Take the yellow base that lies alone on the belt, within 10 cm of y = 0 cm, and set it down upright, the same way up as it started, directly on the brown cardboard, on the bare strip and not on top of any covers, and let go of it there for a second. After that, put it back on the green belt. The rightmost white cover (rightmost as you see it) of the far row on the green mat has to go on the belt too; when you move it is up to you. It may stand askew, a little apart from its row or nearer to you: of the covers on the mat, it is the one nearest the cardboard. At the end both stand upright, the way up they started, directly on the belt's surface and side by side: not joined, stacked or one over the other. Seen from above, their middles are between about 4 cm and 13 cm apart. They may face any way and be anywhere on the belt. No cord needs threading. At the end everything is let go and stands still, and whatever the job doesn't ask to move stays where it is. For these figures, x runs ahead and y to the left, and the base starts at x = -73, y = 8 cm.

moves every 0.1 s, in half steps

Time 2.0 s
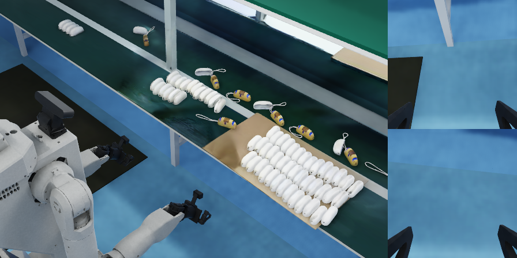C541 R509950620559563551573487433089e401917516 L410947718549562562571512431089e311917603 E500527

R489492505499492501500 L499500499
R480484511497486503500
R456458523493470504500 L496498496
R437436530489458505500 L493500493
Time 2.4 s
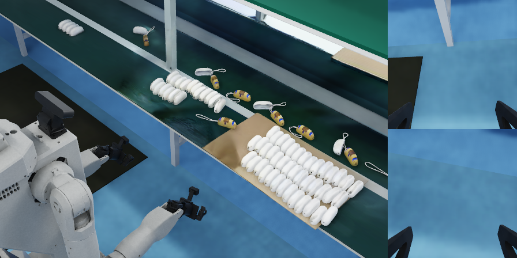C541 R501946625547567557583489445089e405916512 L409948717549562561571512431089e310917603 E500527

R430418531489450503495 L492498491
R437410527487450501495 L492500491
R460430516490464498500 L492498491
R479446509494476497500e571476470 L490498490
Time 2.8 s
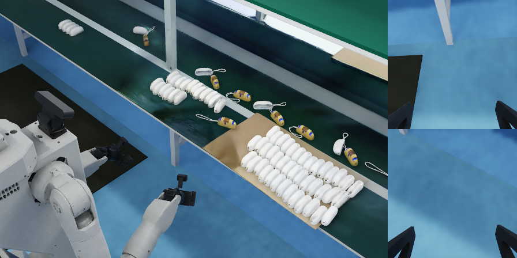C541 R489931630528572564595488472084e422911502 L408948715549562561571512431089e309917601 E500527

R486462505496484499500 L489498491
R479472507494484500500 L489498491
R479466504492482497500 L492498491
R483450502489478494500e681388451 L492498491
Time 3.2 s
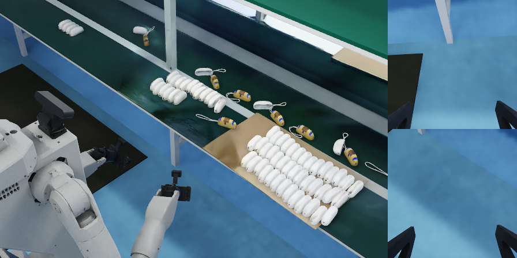C541 R481928633519573565598490483084e438904495 L406948713549562561571512431089e307917599 E500527

R470426506489468494495e692368463 L490498493
R457414510486460494495e696352478 L489498491
R450406509486456494500e691340491 L489498491
R450398506485454493500e682332505 L490498490
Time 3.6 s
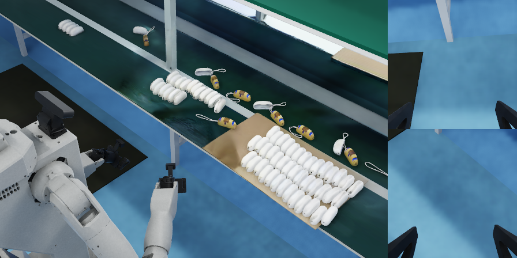C541 R475919636509575565599489498079e458891493 L404948712549562561571512431089e305917597 E500527

R452394505485452493500e672326515 L492498491
R448390503485450493500e665320525 L492498491
R445386503482448493495e656314533 L490498493
R442380503482446493495e651308541 L489498491
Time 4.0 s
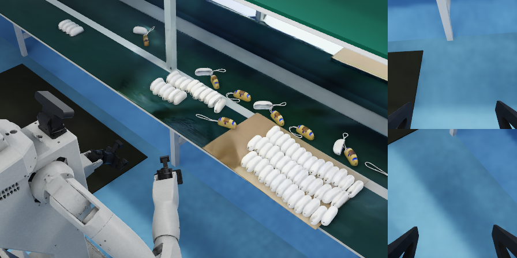C541 R469911638501577563598488513076e471879496 L402948710549562561571512431089e303917596 E500527

R442372503480444491500e645300550 L492496491
R441364502480442491500e640292557 L492496491
R439354503478438488500e636282566 L492498491
R438342504476432487500e631272576 L492498491
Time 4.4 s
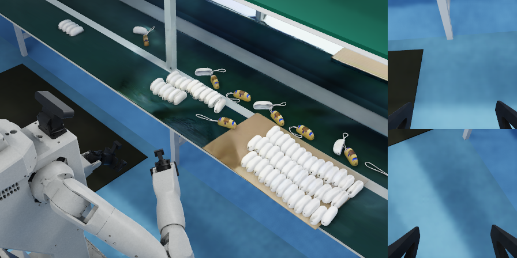C541 R463903640494579561595487527074e481869500 L401948708549562561571512431089e302917594 E500527

R438330507475428485494e627264589 L490498493
R438316510472424482494e621254600 L490496493
R443308513471420481495e614242610 L490496493
R447296515469416477500e608230621 L492498491
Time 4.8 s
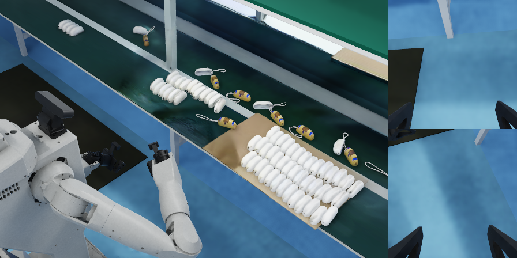C541 R458895643486581557591487540067e488859506 L399948706549563561571513431089e300916592 E500527

R459288520467414474500e601216631 L492498491
R468280525462412470500e591204640 L490496490
R487272535458410465495e580190656 L492496491
R503264544455408462495e569180667 L490498493
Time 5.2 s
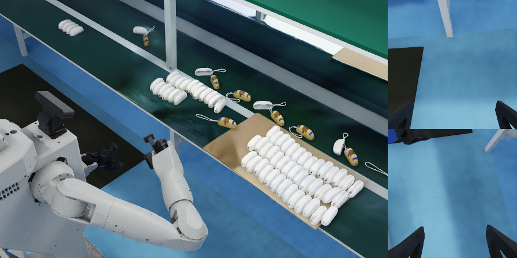C541 R454886646479583552583487554063e493848513 L397948704549563561571513431089e298916590 E500527

R533260557450408457495e556170685 L490498493
R562256571444408451500e540166700 L489496491
R603260584437414444500e524170715 L492496491
R639264599430418439500e508178731 L490498493
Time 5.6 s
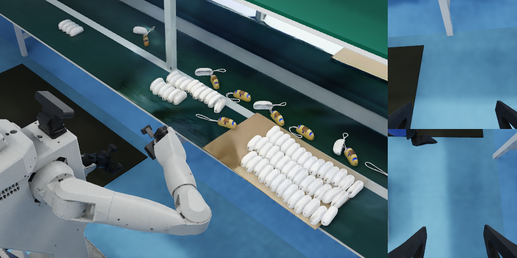C541 R454878651474586544573487567060e497837523 L396948703549563561571513431089e296915589 E500527

R676278608426428435500e491194742 L490498493
R707288617422436433500e474212750 L490498493
R727304618422446433500e461236748 L492498491
R742318617422456433500e448262746 L493496493
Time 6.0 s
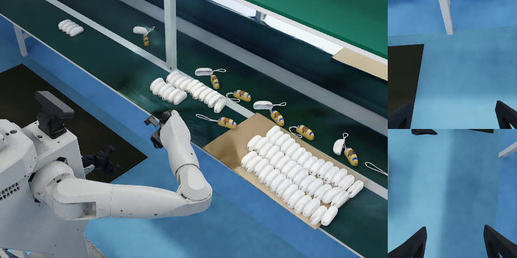C541 R461871659475592531560490579060e498824537 L394948701549563561571513431089e295915587 E500527

R733328607428464436500e443292727 L493496496
R716340592435474441500e441324701 L496496499
R678356573447482448500e446356663 L497496500
R632378551461490460500e454388619 L500496500
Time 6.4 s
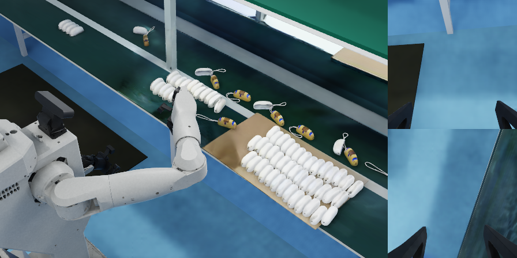C541 R481860669490599507549498587060e495809555 L393948700549563561571513431089e294915586 E500527

R584408533475496471500e466424577 L500496503
R538444522492498486500e481460538 L500496503
R503484509
R503508497
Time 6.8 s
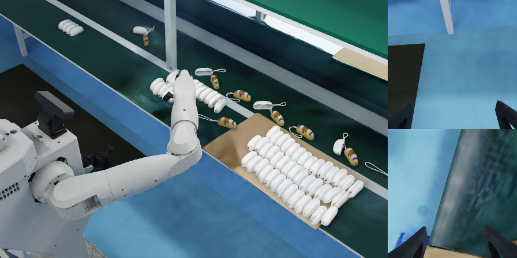C541 R488850673500600501547500588060e491800565 L393948700548562561571513431089e294915586 E500527

R504508496
R504502499
R504498499
hold
B505500500
B510500500
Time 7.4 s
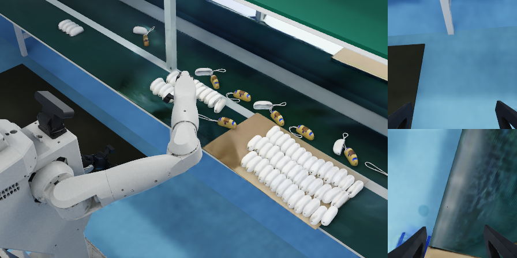C541 R489851673499600500547500588060e491800565 L393948701548562561571513431089e294915586 E500527

B514500500
B518500500
B519500500
B519500500
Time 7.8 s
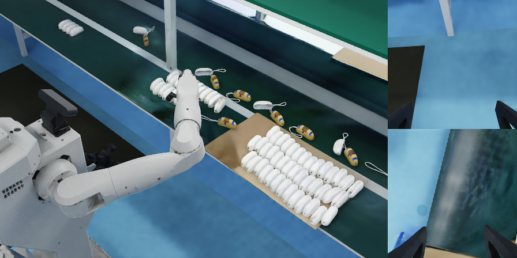C541 R492851676499600500547500588060e494800567 L396948704548562561571513431089e297915589 E500527

B519500500
B519500500
B519500500
B519500500
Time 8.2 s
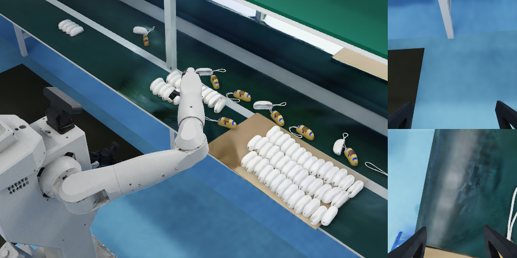C541 R494851679499600500547500588060e497800571 L399948707548562561571513431089e300915592 E500527

B519500500
B519500500
B519500500
B519500500
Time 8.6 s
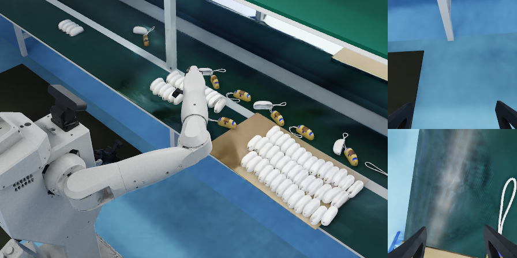C541 R498851683499600500547500588060e500800574 L403948711548562561571513431089e304915596 E500527

B519500500
B519500500
B520500500
B520500500
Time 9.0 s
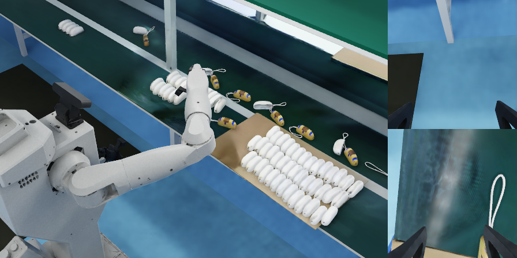C541 R502851686499600500547500588060e504800578 L406948714548562561571513431089e307915600 E500527

B520500500
B519500500
B519500500
B519500500
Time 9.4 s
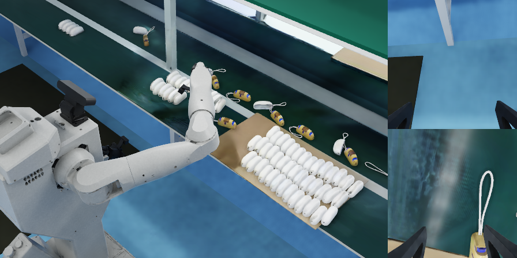C541 R505851690499600500547500588060e507800582 L409948718548562561571513431089e310915603 E500527

B519500500
B519500500
B519500500
B519500500
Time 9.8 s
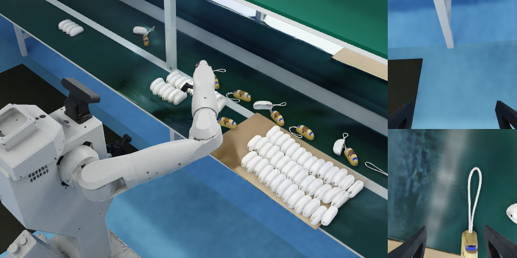C541 R508851693499600500547500588060e511800585 L413948721548562561571513431089e314915607 E500527

B519500500
B519500500
B519500500
B519500500
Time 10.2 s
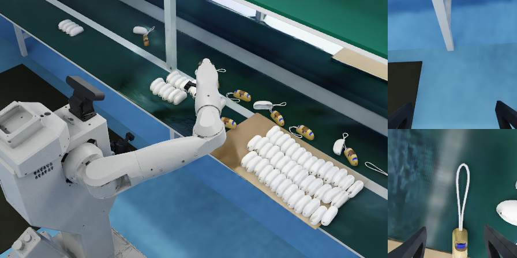C541 R512851697499600500547500588060e514800589 L416948725548562561571513431089e317915610 E500527

B519500500
B519500500
B520500500
B520500500
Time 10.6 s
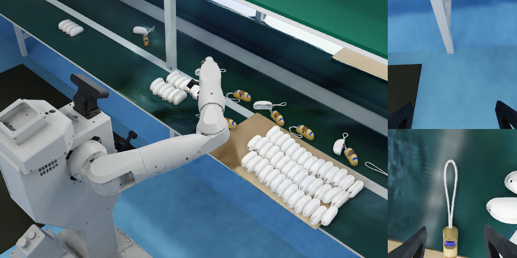C541 R515851700499600500547500588060e517800592 L419948728548562561571513431089e320915614 E500527

B520500500
B519500500
B519500500
B519500500
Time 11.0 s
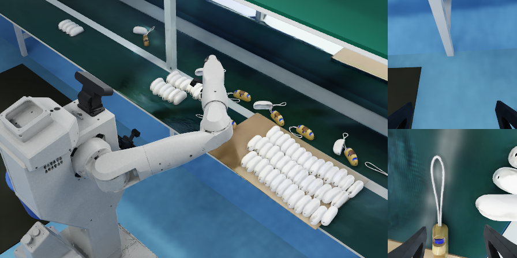C541 R519851704499600500547500588060e521800596 L423948732548562561571513431089e324915617 E500527

B519500500
B519500500
B519500500
B519500500
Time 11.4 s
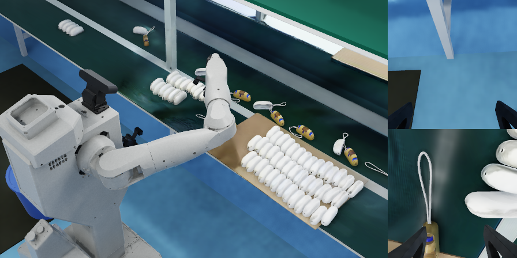C541 R521851707499600500547500588060e524800599 L426948735548562561571513431089e327915620 E500527

B519500500
B519500500
B519500500
B519500500
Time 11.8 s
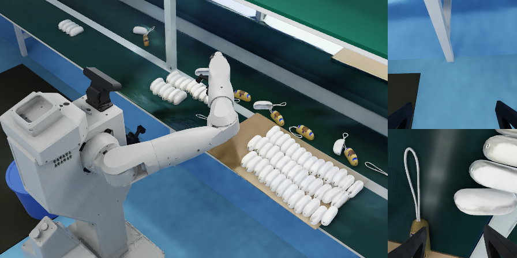C541 R525851711499600500547500588060e527800603 L430948739548562561571513431089e331915624 E500527

B519500500
B520500500
B520500500
B520500500
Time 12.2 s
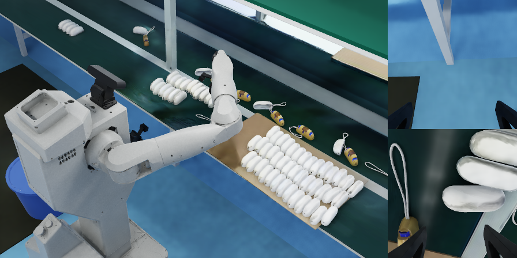C541 R529851714499600500547500588060e531800606 L433948742548562561571513431089e334915628 E500527

B519500500
B519500500
B519500500
B519500500
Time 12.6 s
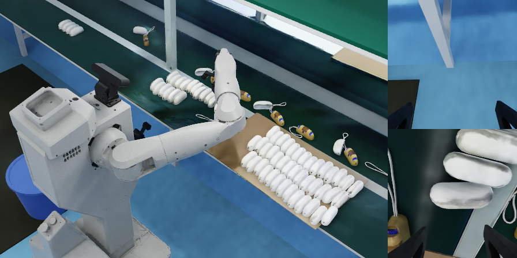C541 R532851718499600500547500588060e534800610 L436948746548562561571513431089e337915631 E500527

B519500500
B519500500
B519500500
B519500500
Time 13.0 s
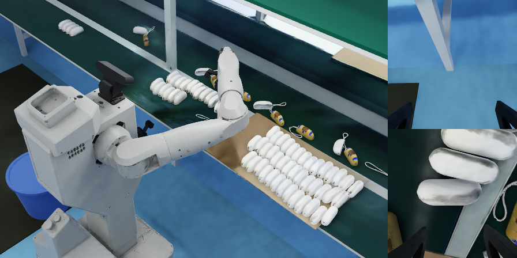C541 R535851721499600500547500588060e538800613 L440948749548562561571513431089e341915635 E500527

B519500500
B519500500
B519500500
B519500500
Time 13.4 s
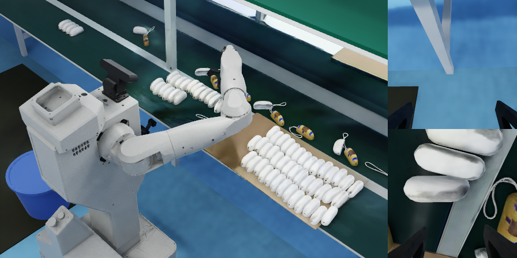C541 R539851725499600500547500588060e541800617 L443948753548562561571513431089e344915638 E500527

B519500500
B520500500
B520500500
B520500500
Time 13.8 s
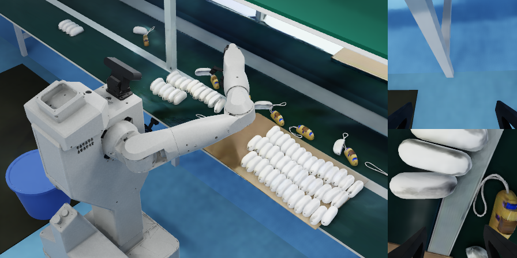C541 R542851728499600500547500588060e544800620 L446948756548562561571513431089e347915642 E500527

B519500500
B519500500
B519500500
B519500500
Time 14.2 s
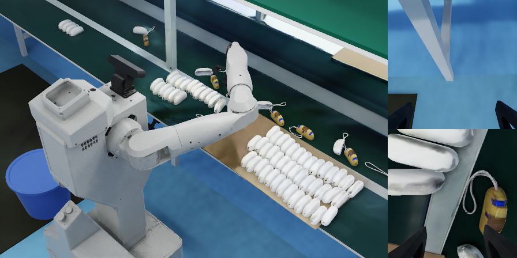C541 R545851732499600500547500588060e548800624 L450948760548562561571513431089e351915645 E500527

B519500500
B519500500
B519500500
B519500500
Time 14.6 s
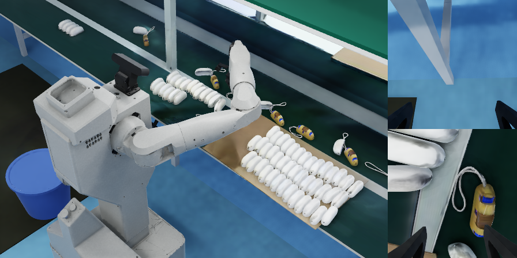C541 R549851735499600500547500588060e551800627 L453948763548562561571513431089e354915649 E500527

B519500500
B519500500
B519500500
B520500500
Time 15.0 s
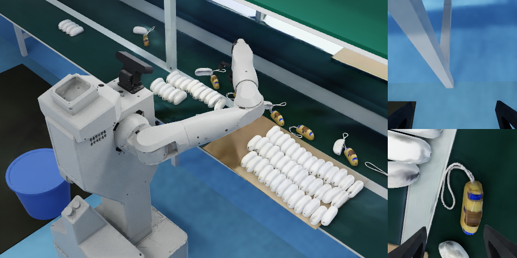C541 R552851739499600500547500588060e554800631 L456948767548562561571513431089e358915652 E500527

B520500500
B520500500
B514500500
B509500500
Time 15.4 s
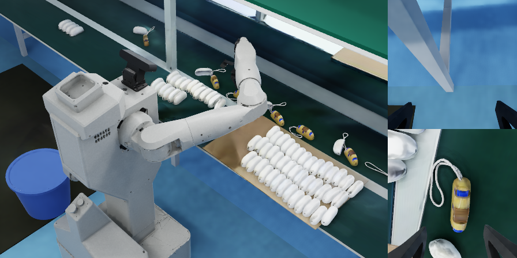C541 R555851742499600500547500588060e557800634 L460948770548562561571513431089e361915655 E500527

hold
hold
hold
hold
R507514502500504500495
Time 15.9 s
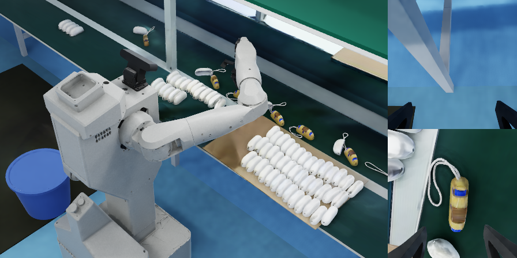C541 R556851743499600500547500588058e558801634 L460948770548562561571513431089e361915656 E500527

R516528502500508500495
R521548502500508500500
R523564500499508499500
R513564499
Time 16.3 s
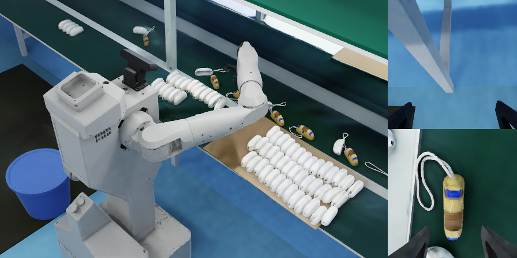C541 R559859743500600500551500586055e558805635 L460948770548562561571513431089e361915656 E500527

R504556499e501548501
R500540500e501544501
R496534498
R499522496499500501460
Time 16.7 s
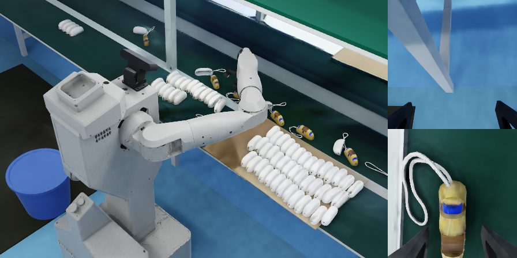C541 R560866743500600500552500586047e558811635 L460948770548562561571513431089e361915656 E500527

R501508499499500501460
R501502499500500500474
R499502501500500500494
R500500503500500500494
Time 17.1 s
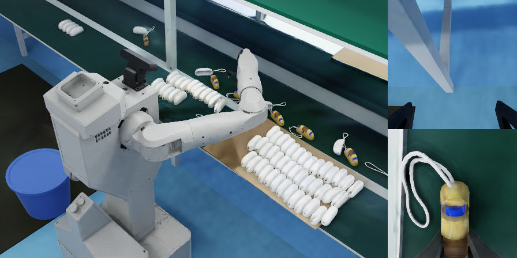C541 R560867742499600499552501586021e558811635 L460948770548562561571513431089e361915656 E500527

R501500501500500500493
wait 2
R499500501500500500504
R499500501500500500490
R500484500
R500466500500500500504
R500434500
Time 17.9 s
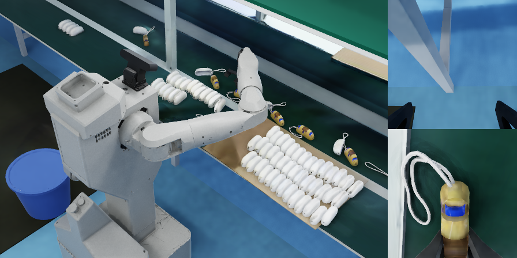C541 R560865742499600499552501585021e558810635 L460948770548562561571513431089e361915656 E500527

R501410501
R510406476503494500490
R518416449503488500490
R532456403500484500504
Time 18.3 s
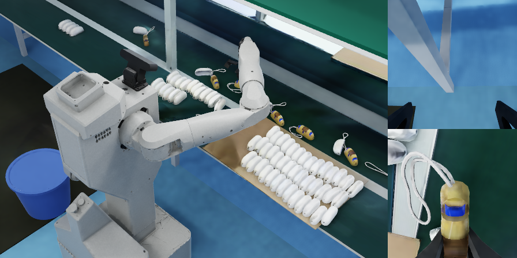C541 R561847737500600500546500589021e560802629 L460948771548562562571513431089e361915656 E500527

R545484379501480499500
R548504362500478500500
R549504354499476501500e529510356
R547500350500474500490e522510352
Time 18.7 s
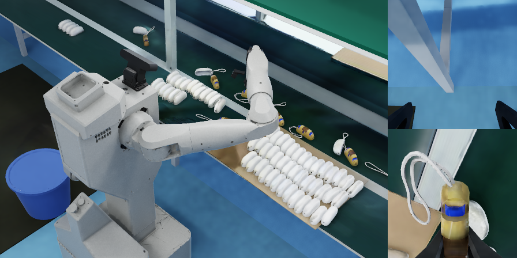C541 R568847715500600500533500595021e566803608 L460948771548562562571513431089e361915656 E500527

R549498346500472500490e515512348
R549510348500472500504e506520350
R546526351500474500500e499528354
R534554390500482500500e497536392
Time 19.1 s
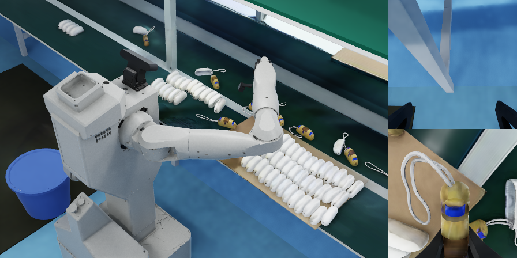C541 R575849693500600500517500598021e567805587 L460948771548562562571513431089e361915656 E500527

R519580433500492500490e496542432
R506578472
R494564497499498501504
R491536505
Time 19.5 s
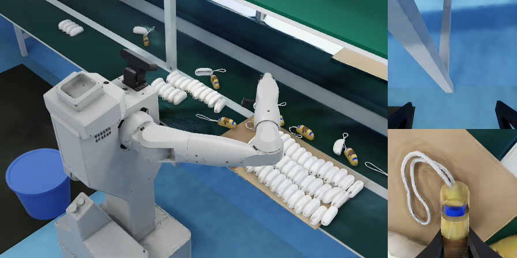C541 R578863686499600499516501599021e567811578 L460948770549562561571513431089e361915656 E500527

R497520506
R499510501500500500526
R497504500500500500526
R499502501500500500517
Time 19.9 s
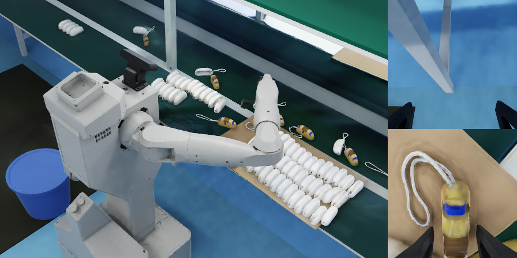C541 R578864686499600500516500599045e567812579 L460948770549562561571513431089e361915656 E500527

hold
hold
hold
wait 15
R499500499500500500468
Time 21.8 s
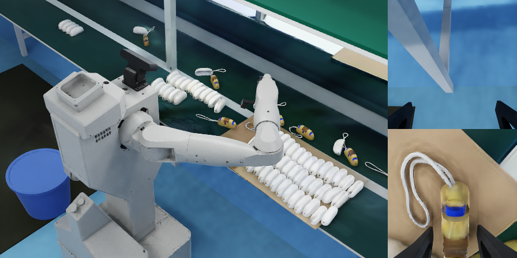C541 R578864686499600500516500599046e567812579 L460948770549562561571513431089e361915656 E500527

R499500499500500500468
R500500500500500500482
R500500500500500500494
R500500500500500500494
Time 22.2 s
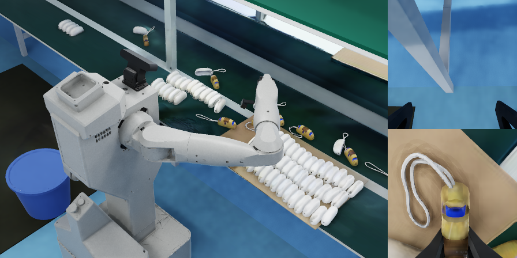C541 R578864686500600500516500599021e567812579 L460948770549562561571513431089e361915656 E500527

R500500500500500500494
R500482500500500500504
R500464500
R500432503500500500490
R500404508501498499490
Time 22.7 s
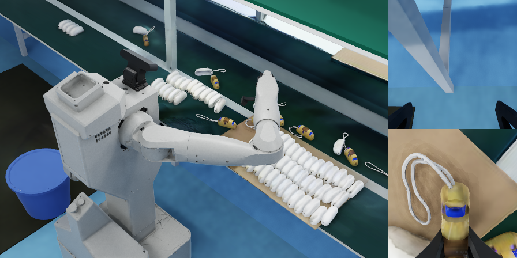C541 R577857686499600499515501599021e567810581 L460948770549562561571513431089e361915656 E500527

R493416554501480499504
R490440593501464499500
R478478627500452500500
R469498638499446501500
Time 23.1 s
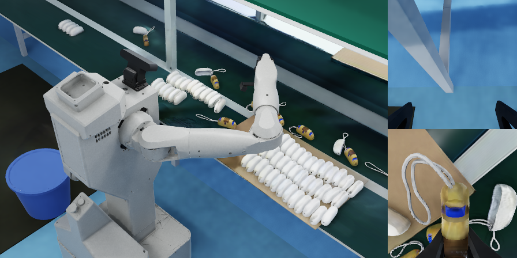C541 R576846703501600500491500600021e567805595 L460948770549562561571513431089e361915656 E500527

R470504642499444501500
R474502649499442501500e476486648
R471500658499440501500e464482656
R470496668500436500500e451482669
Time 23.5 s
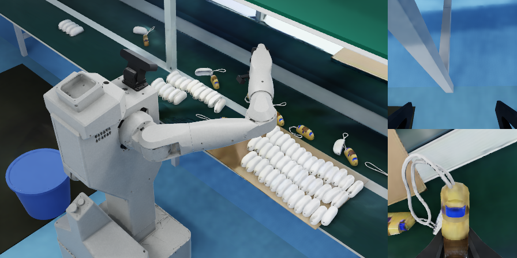C541 R573847725500600499460501592021e564804618 L460948770549562561571513431089e361915656 E500527

R468516663500438500500e446496663
R469534658501440501500e439510659
R474566617500456500500e451528616
R479594576499472501500e467544576
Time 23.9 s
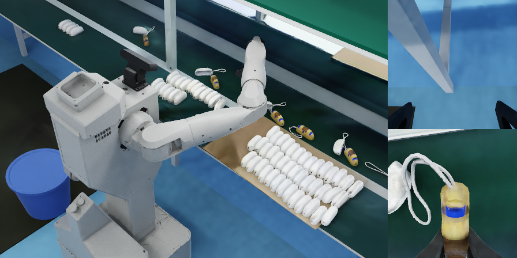C541 R570852746500600501436499577021e557805637 L460948770549562561571513431089e361915656 E500527

R487596529496488501500
R494574500
R510538493
R509516497
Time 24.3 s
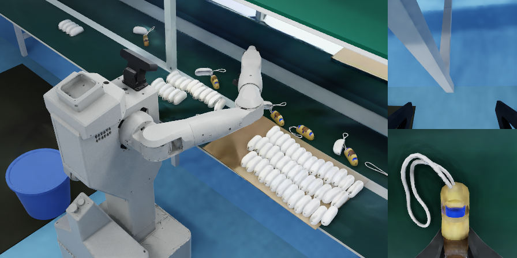C541 R567867748500600499433501574021e555812641 L460948771548562562571513431089e361915656 E500527

R504506502501502499527
R503502500500500500527
R501500499500500500518
hold
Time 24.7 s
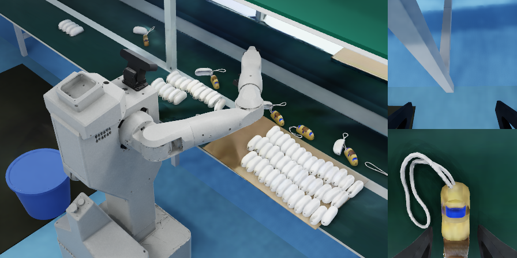C541 R568867749500600499433501574047e555812641 L460948771548562562571513431089e361915656 E500527

hold
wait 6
R500484500
R500468500
R500436500
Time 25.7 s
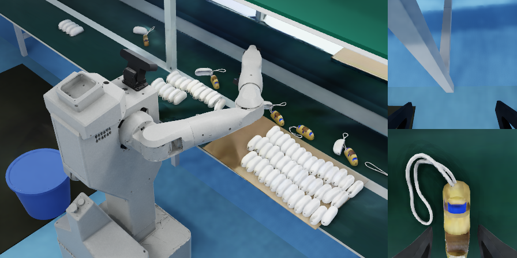C541 R568864748500600499433501575047e556810640 L460948771548562562571513431089e361915656 E500527

R501412501
R469418482503492500500
R439438459503484500500
R411472436500476500500
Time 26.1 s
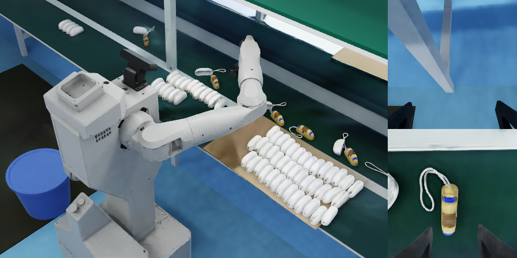C541 R559849744500600501428499569047e558803635 L460948771548562562571513431089e361915656 E500527

R406496424499474499500
R400504421500472500500
R398504423500472500500
R411504433500476500500e514482451
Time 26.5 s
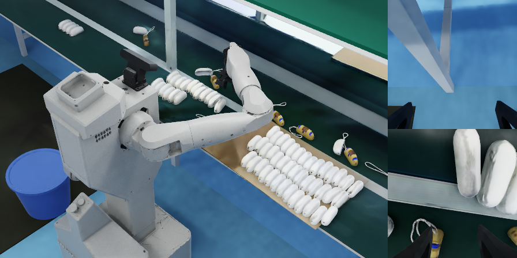C541 R539850728499600500416500554047e562802623 L460948771548562562571513431089e361915656 E500527

R422506442500480500500e509482461
R454518464501488499500
R479532481500494500500
R496528493
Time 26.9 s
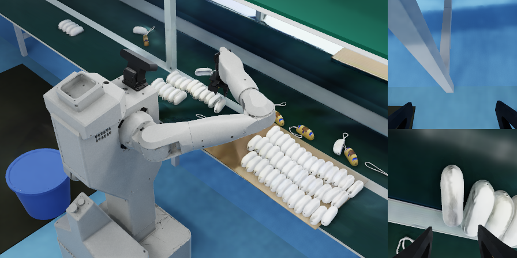C541 R530853722500600500412499548047e564801619 L460948771548562562571513431089e361915656 E500527

R499516496
hold
hold
hold
R493504490501498499493
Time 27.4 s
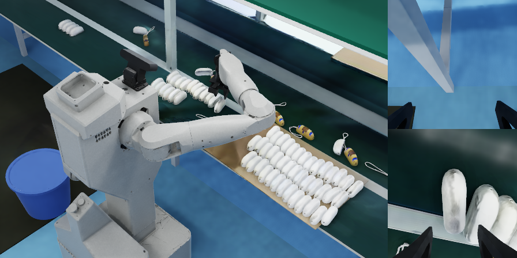C541 R530855722500600499412500548046e564802618 L460948771548562562571513431089e361915656 E500527

R486508477501498499493
R485524473500498500494
R489538477
R495548486
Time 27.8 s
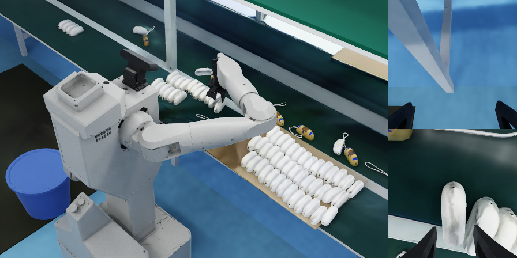C541 R528858718500600501412500547039e565804616 L460948771548562562571513431089e361915656 E500527

R496548493
R499540496
R497530497
R499518499500498500480
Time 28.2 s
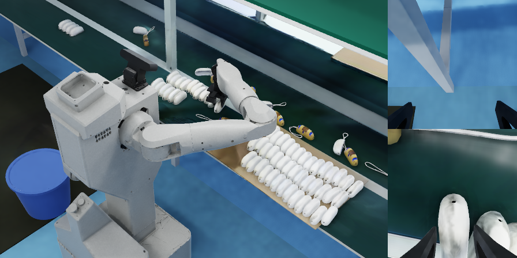C541 R528864718500600500412500547033e565808615 L460948771548562562571513431089e361915656 E500527

R499508499500498500480
R499504499500500500492
R499504499500500500493
R499504499500500500493
R497504497500500500493
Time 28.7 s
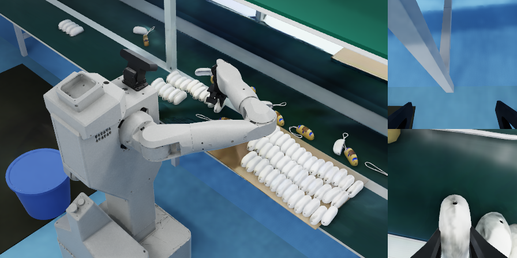C541 R528865718500600501411500546027e565808615 L460948771548562562571513431089e361915656 E500527

R497504497
R499504499
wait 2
R500486497
R500468497
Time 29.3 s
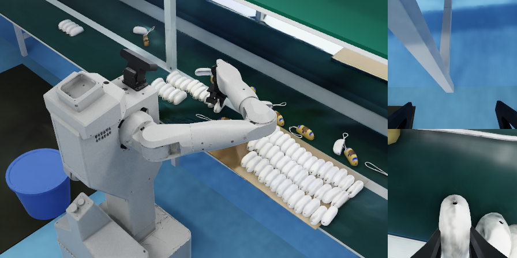C541 R528864717500600500411500546027e565808615 L460948771548562562571513431089e361915656 E500527

R504436499
R514410503
R536418543503510497490
R558440581503520497490
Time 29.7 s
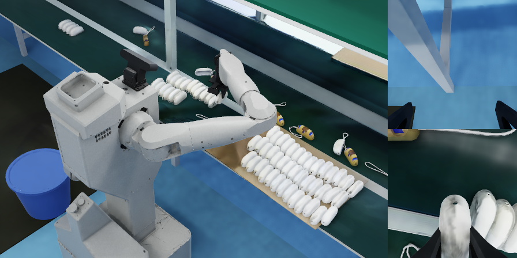C541 R532851721499600501414499551027e564801617 L460948771548562561571513431089e361915656 E500527

R567474605500526497490
R556498610499526499490
R557502614499526499490
R559502616499526499490
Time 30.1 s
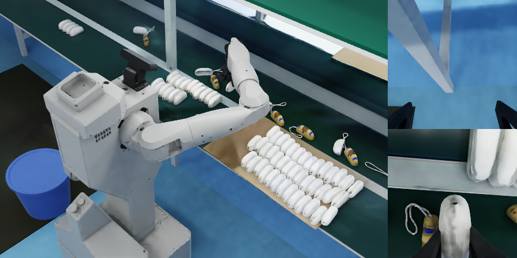C541 R546849742500600501425499566026e558800634 L460948770549562561571513431089e361915656 E500527

R556514604499524499490
R548528596499522499490
R524556557499512499490
R505576526
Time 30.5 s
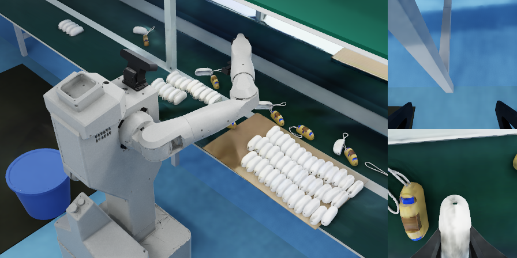C541 R553856758501600501434500575026e551805649 L460948770548562561571513431089e361915656 E500527

R496570504
R506554497e501546499
R504530499e501536499
R501520499
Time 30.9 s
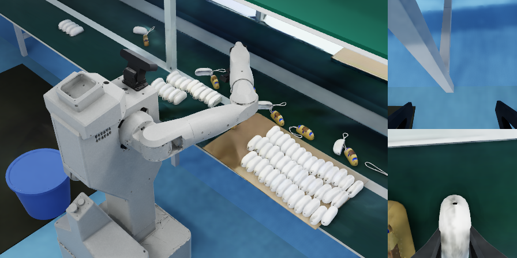C541 R552866758500600500433500574026e551812649 L460948771548562562571513431089e361915656 E500527

R504510499500502500522
R507504499499502499522
R506504497499502499516
R504498502
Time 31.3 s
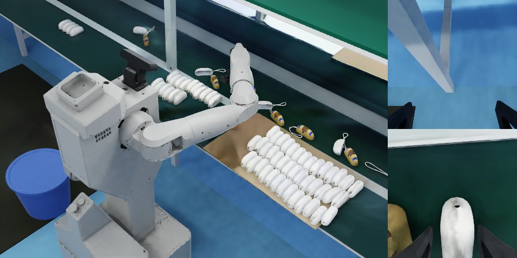C541 R552868758500600500433500575047e551813649 L460948771548562562571513431089e361915656 E500527

R504494502
R504494502
R503496500
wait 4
R500488500
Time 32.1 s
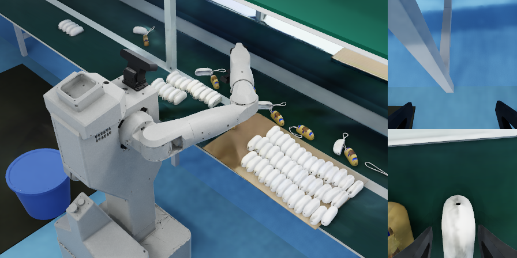C541 R553867757500600500434501575047e551812649 L460948771548562562571513431089e361915656 E500527

R500474500
R500450500
R499430501
R498420504
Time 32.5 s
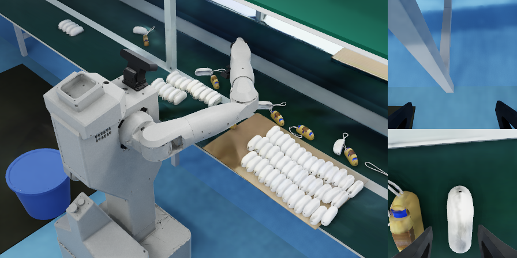C541 R553858757501600499434502575047e551808649 L460948771548562562571513431089e361915656 E500527

R498418504
R500440503
R499458501
R496482501e497478500
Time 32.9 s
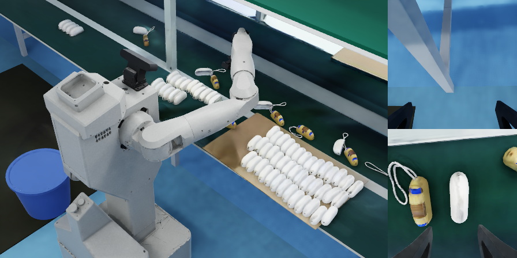C541 R554846757501600500434501575047e550802649 L460948771548562562571513431089e361915656 E500527

R496496501e499484499
hold
R496498504
R494498503
R494500503
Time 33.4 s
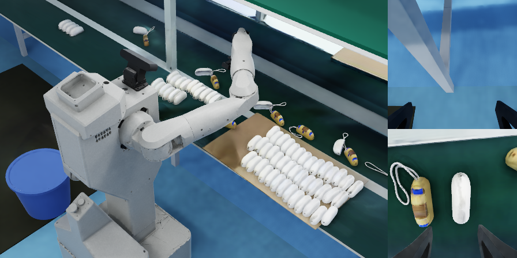C541 R555847757502600499434502575047e550801649 L460948771548562562571513431089e361915656 E500527

R494500503
hold
hold
hold
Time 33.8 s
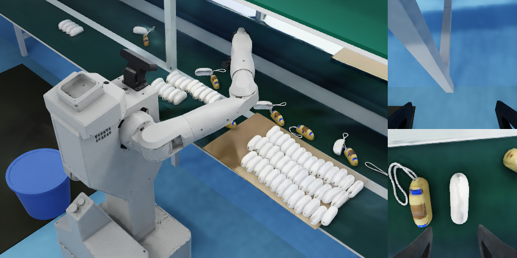C541 R554847757501600499434501575047e550801649 L460948771548562562571513431089e361915656 E500527

hold
hold
hold
hold
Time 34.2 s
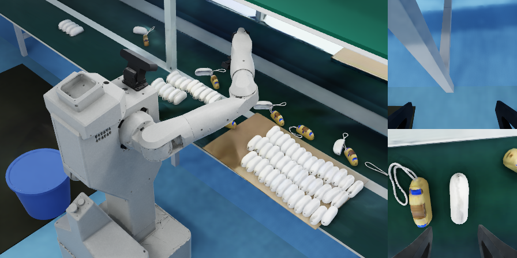C541 R554847757501600499434501575047e550801649 L460948771548562562571513431089e361915656 E500527

hold
hold
hold
hold
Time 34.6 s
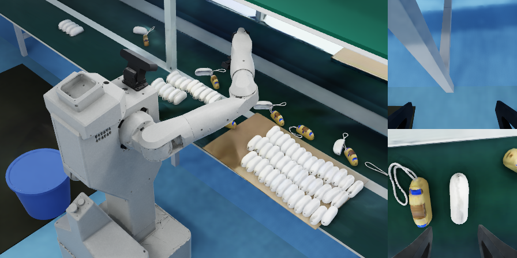C541 R554847757501600499434501575047e550801649 L460948771548562562571513431089e361915656 E500527

hold
hold
hold
hold
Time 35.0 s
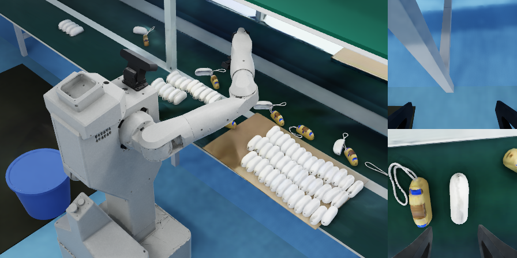C541 R554847757501600499434501575047e550801649 L460948771548562562571513431089e361915656 E500527

done
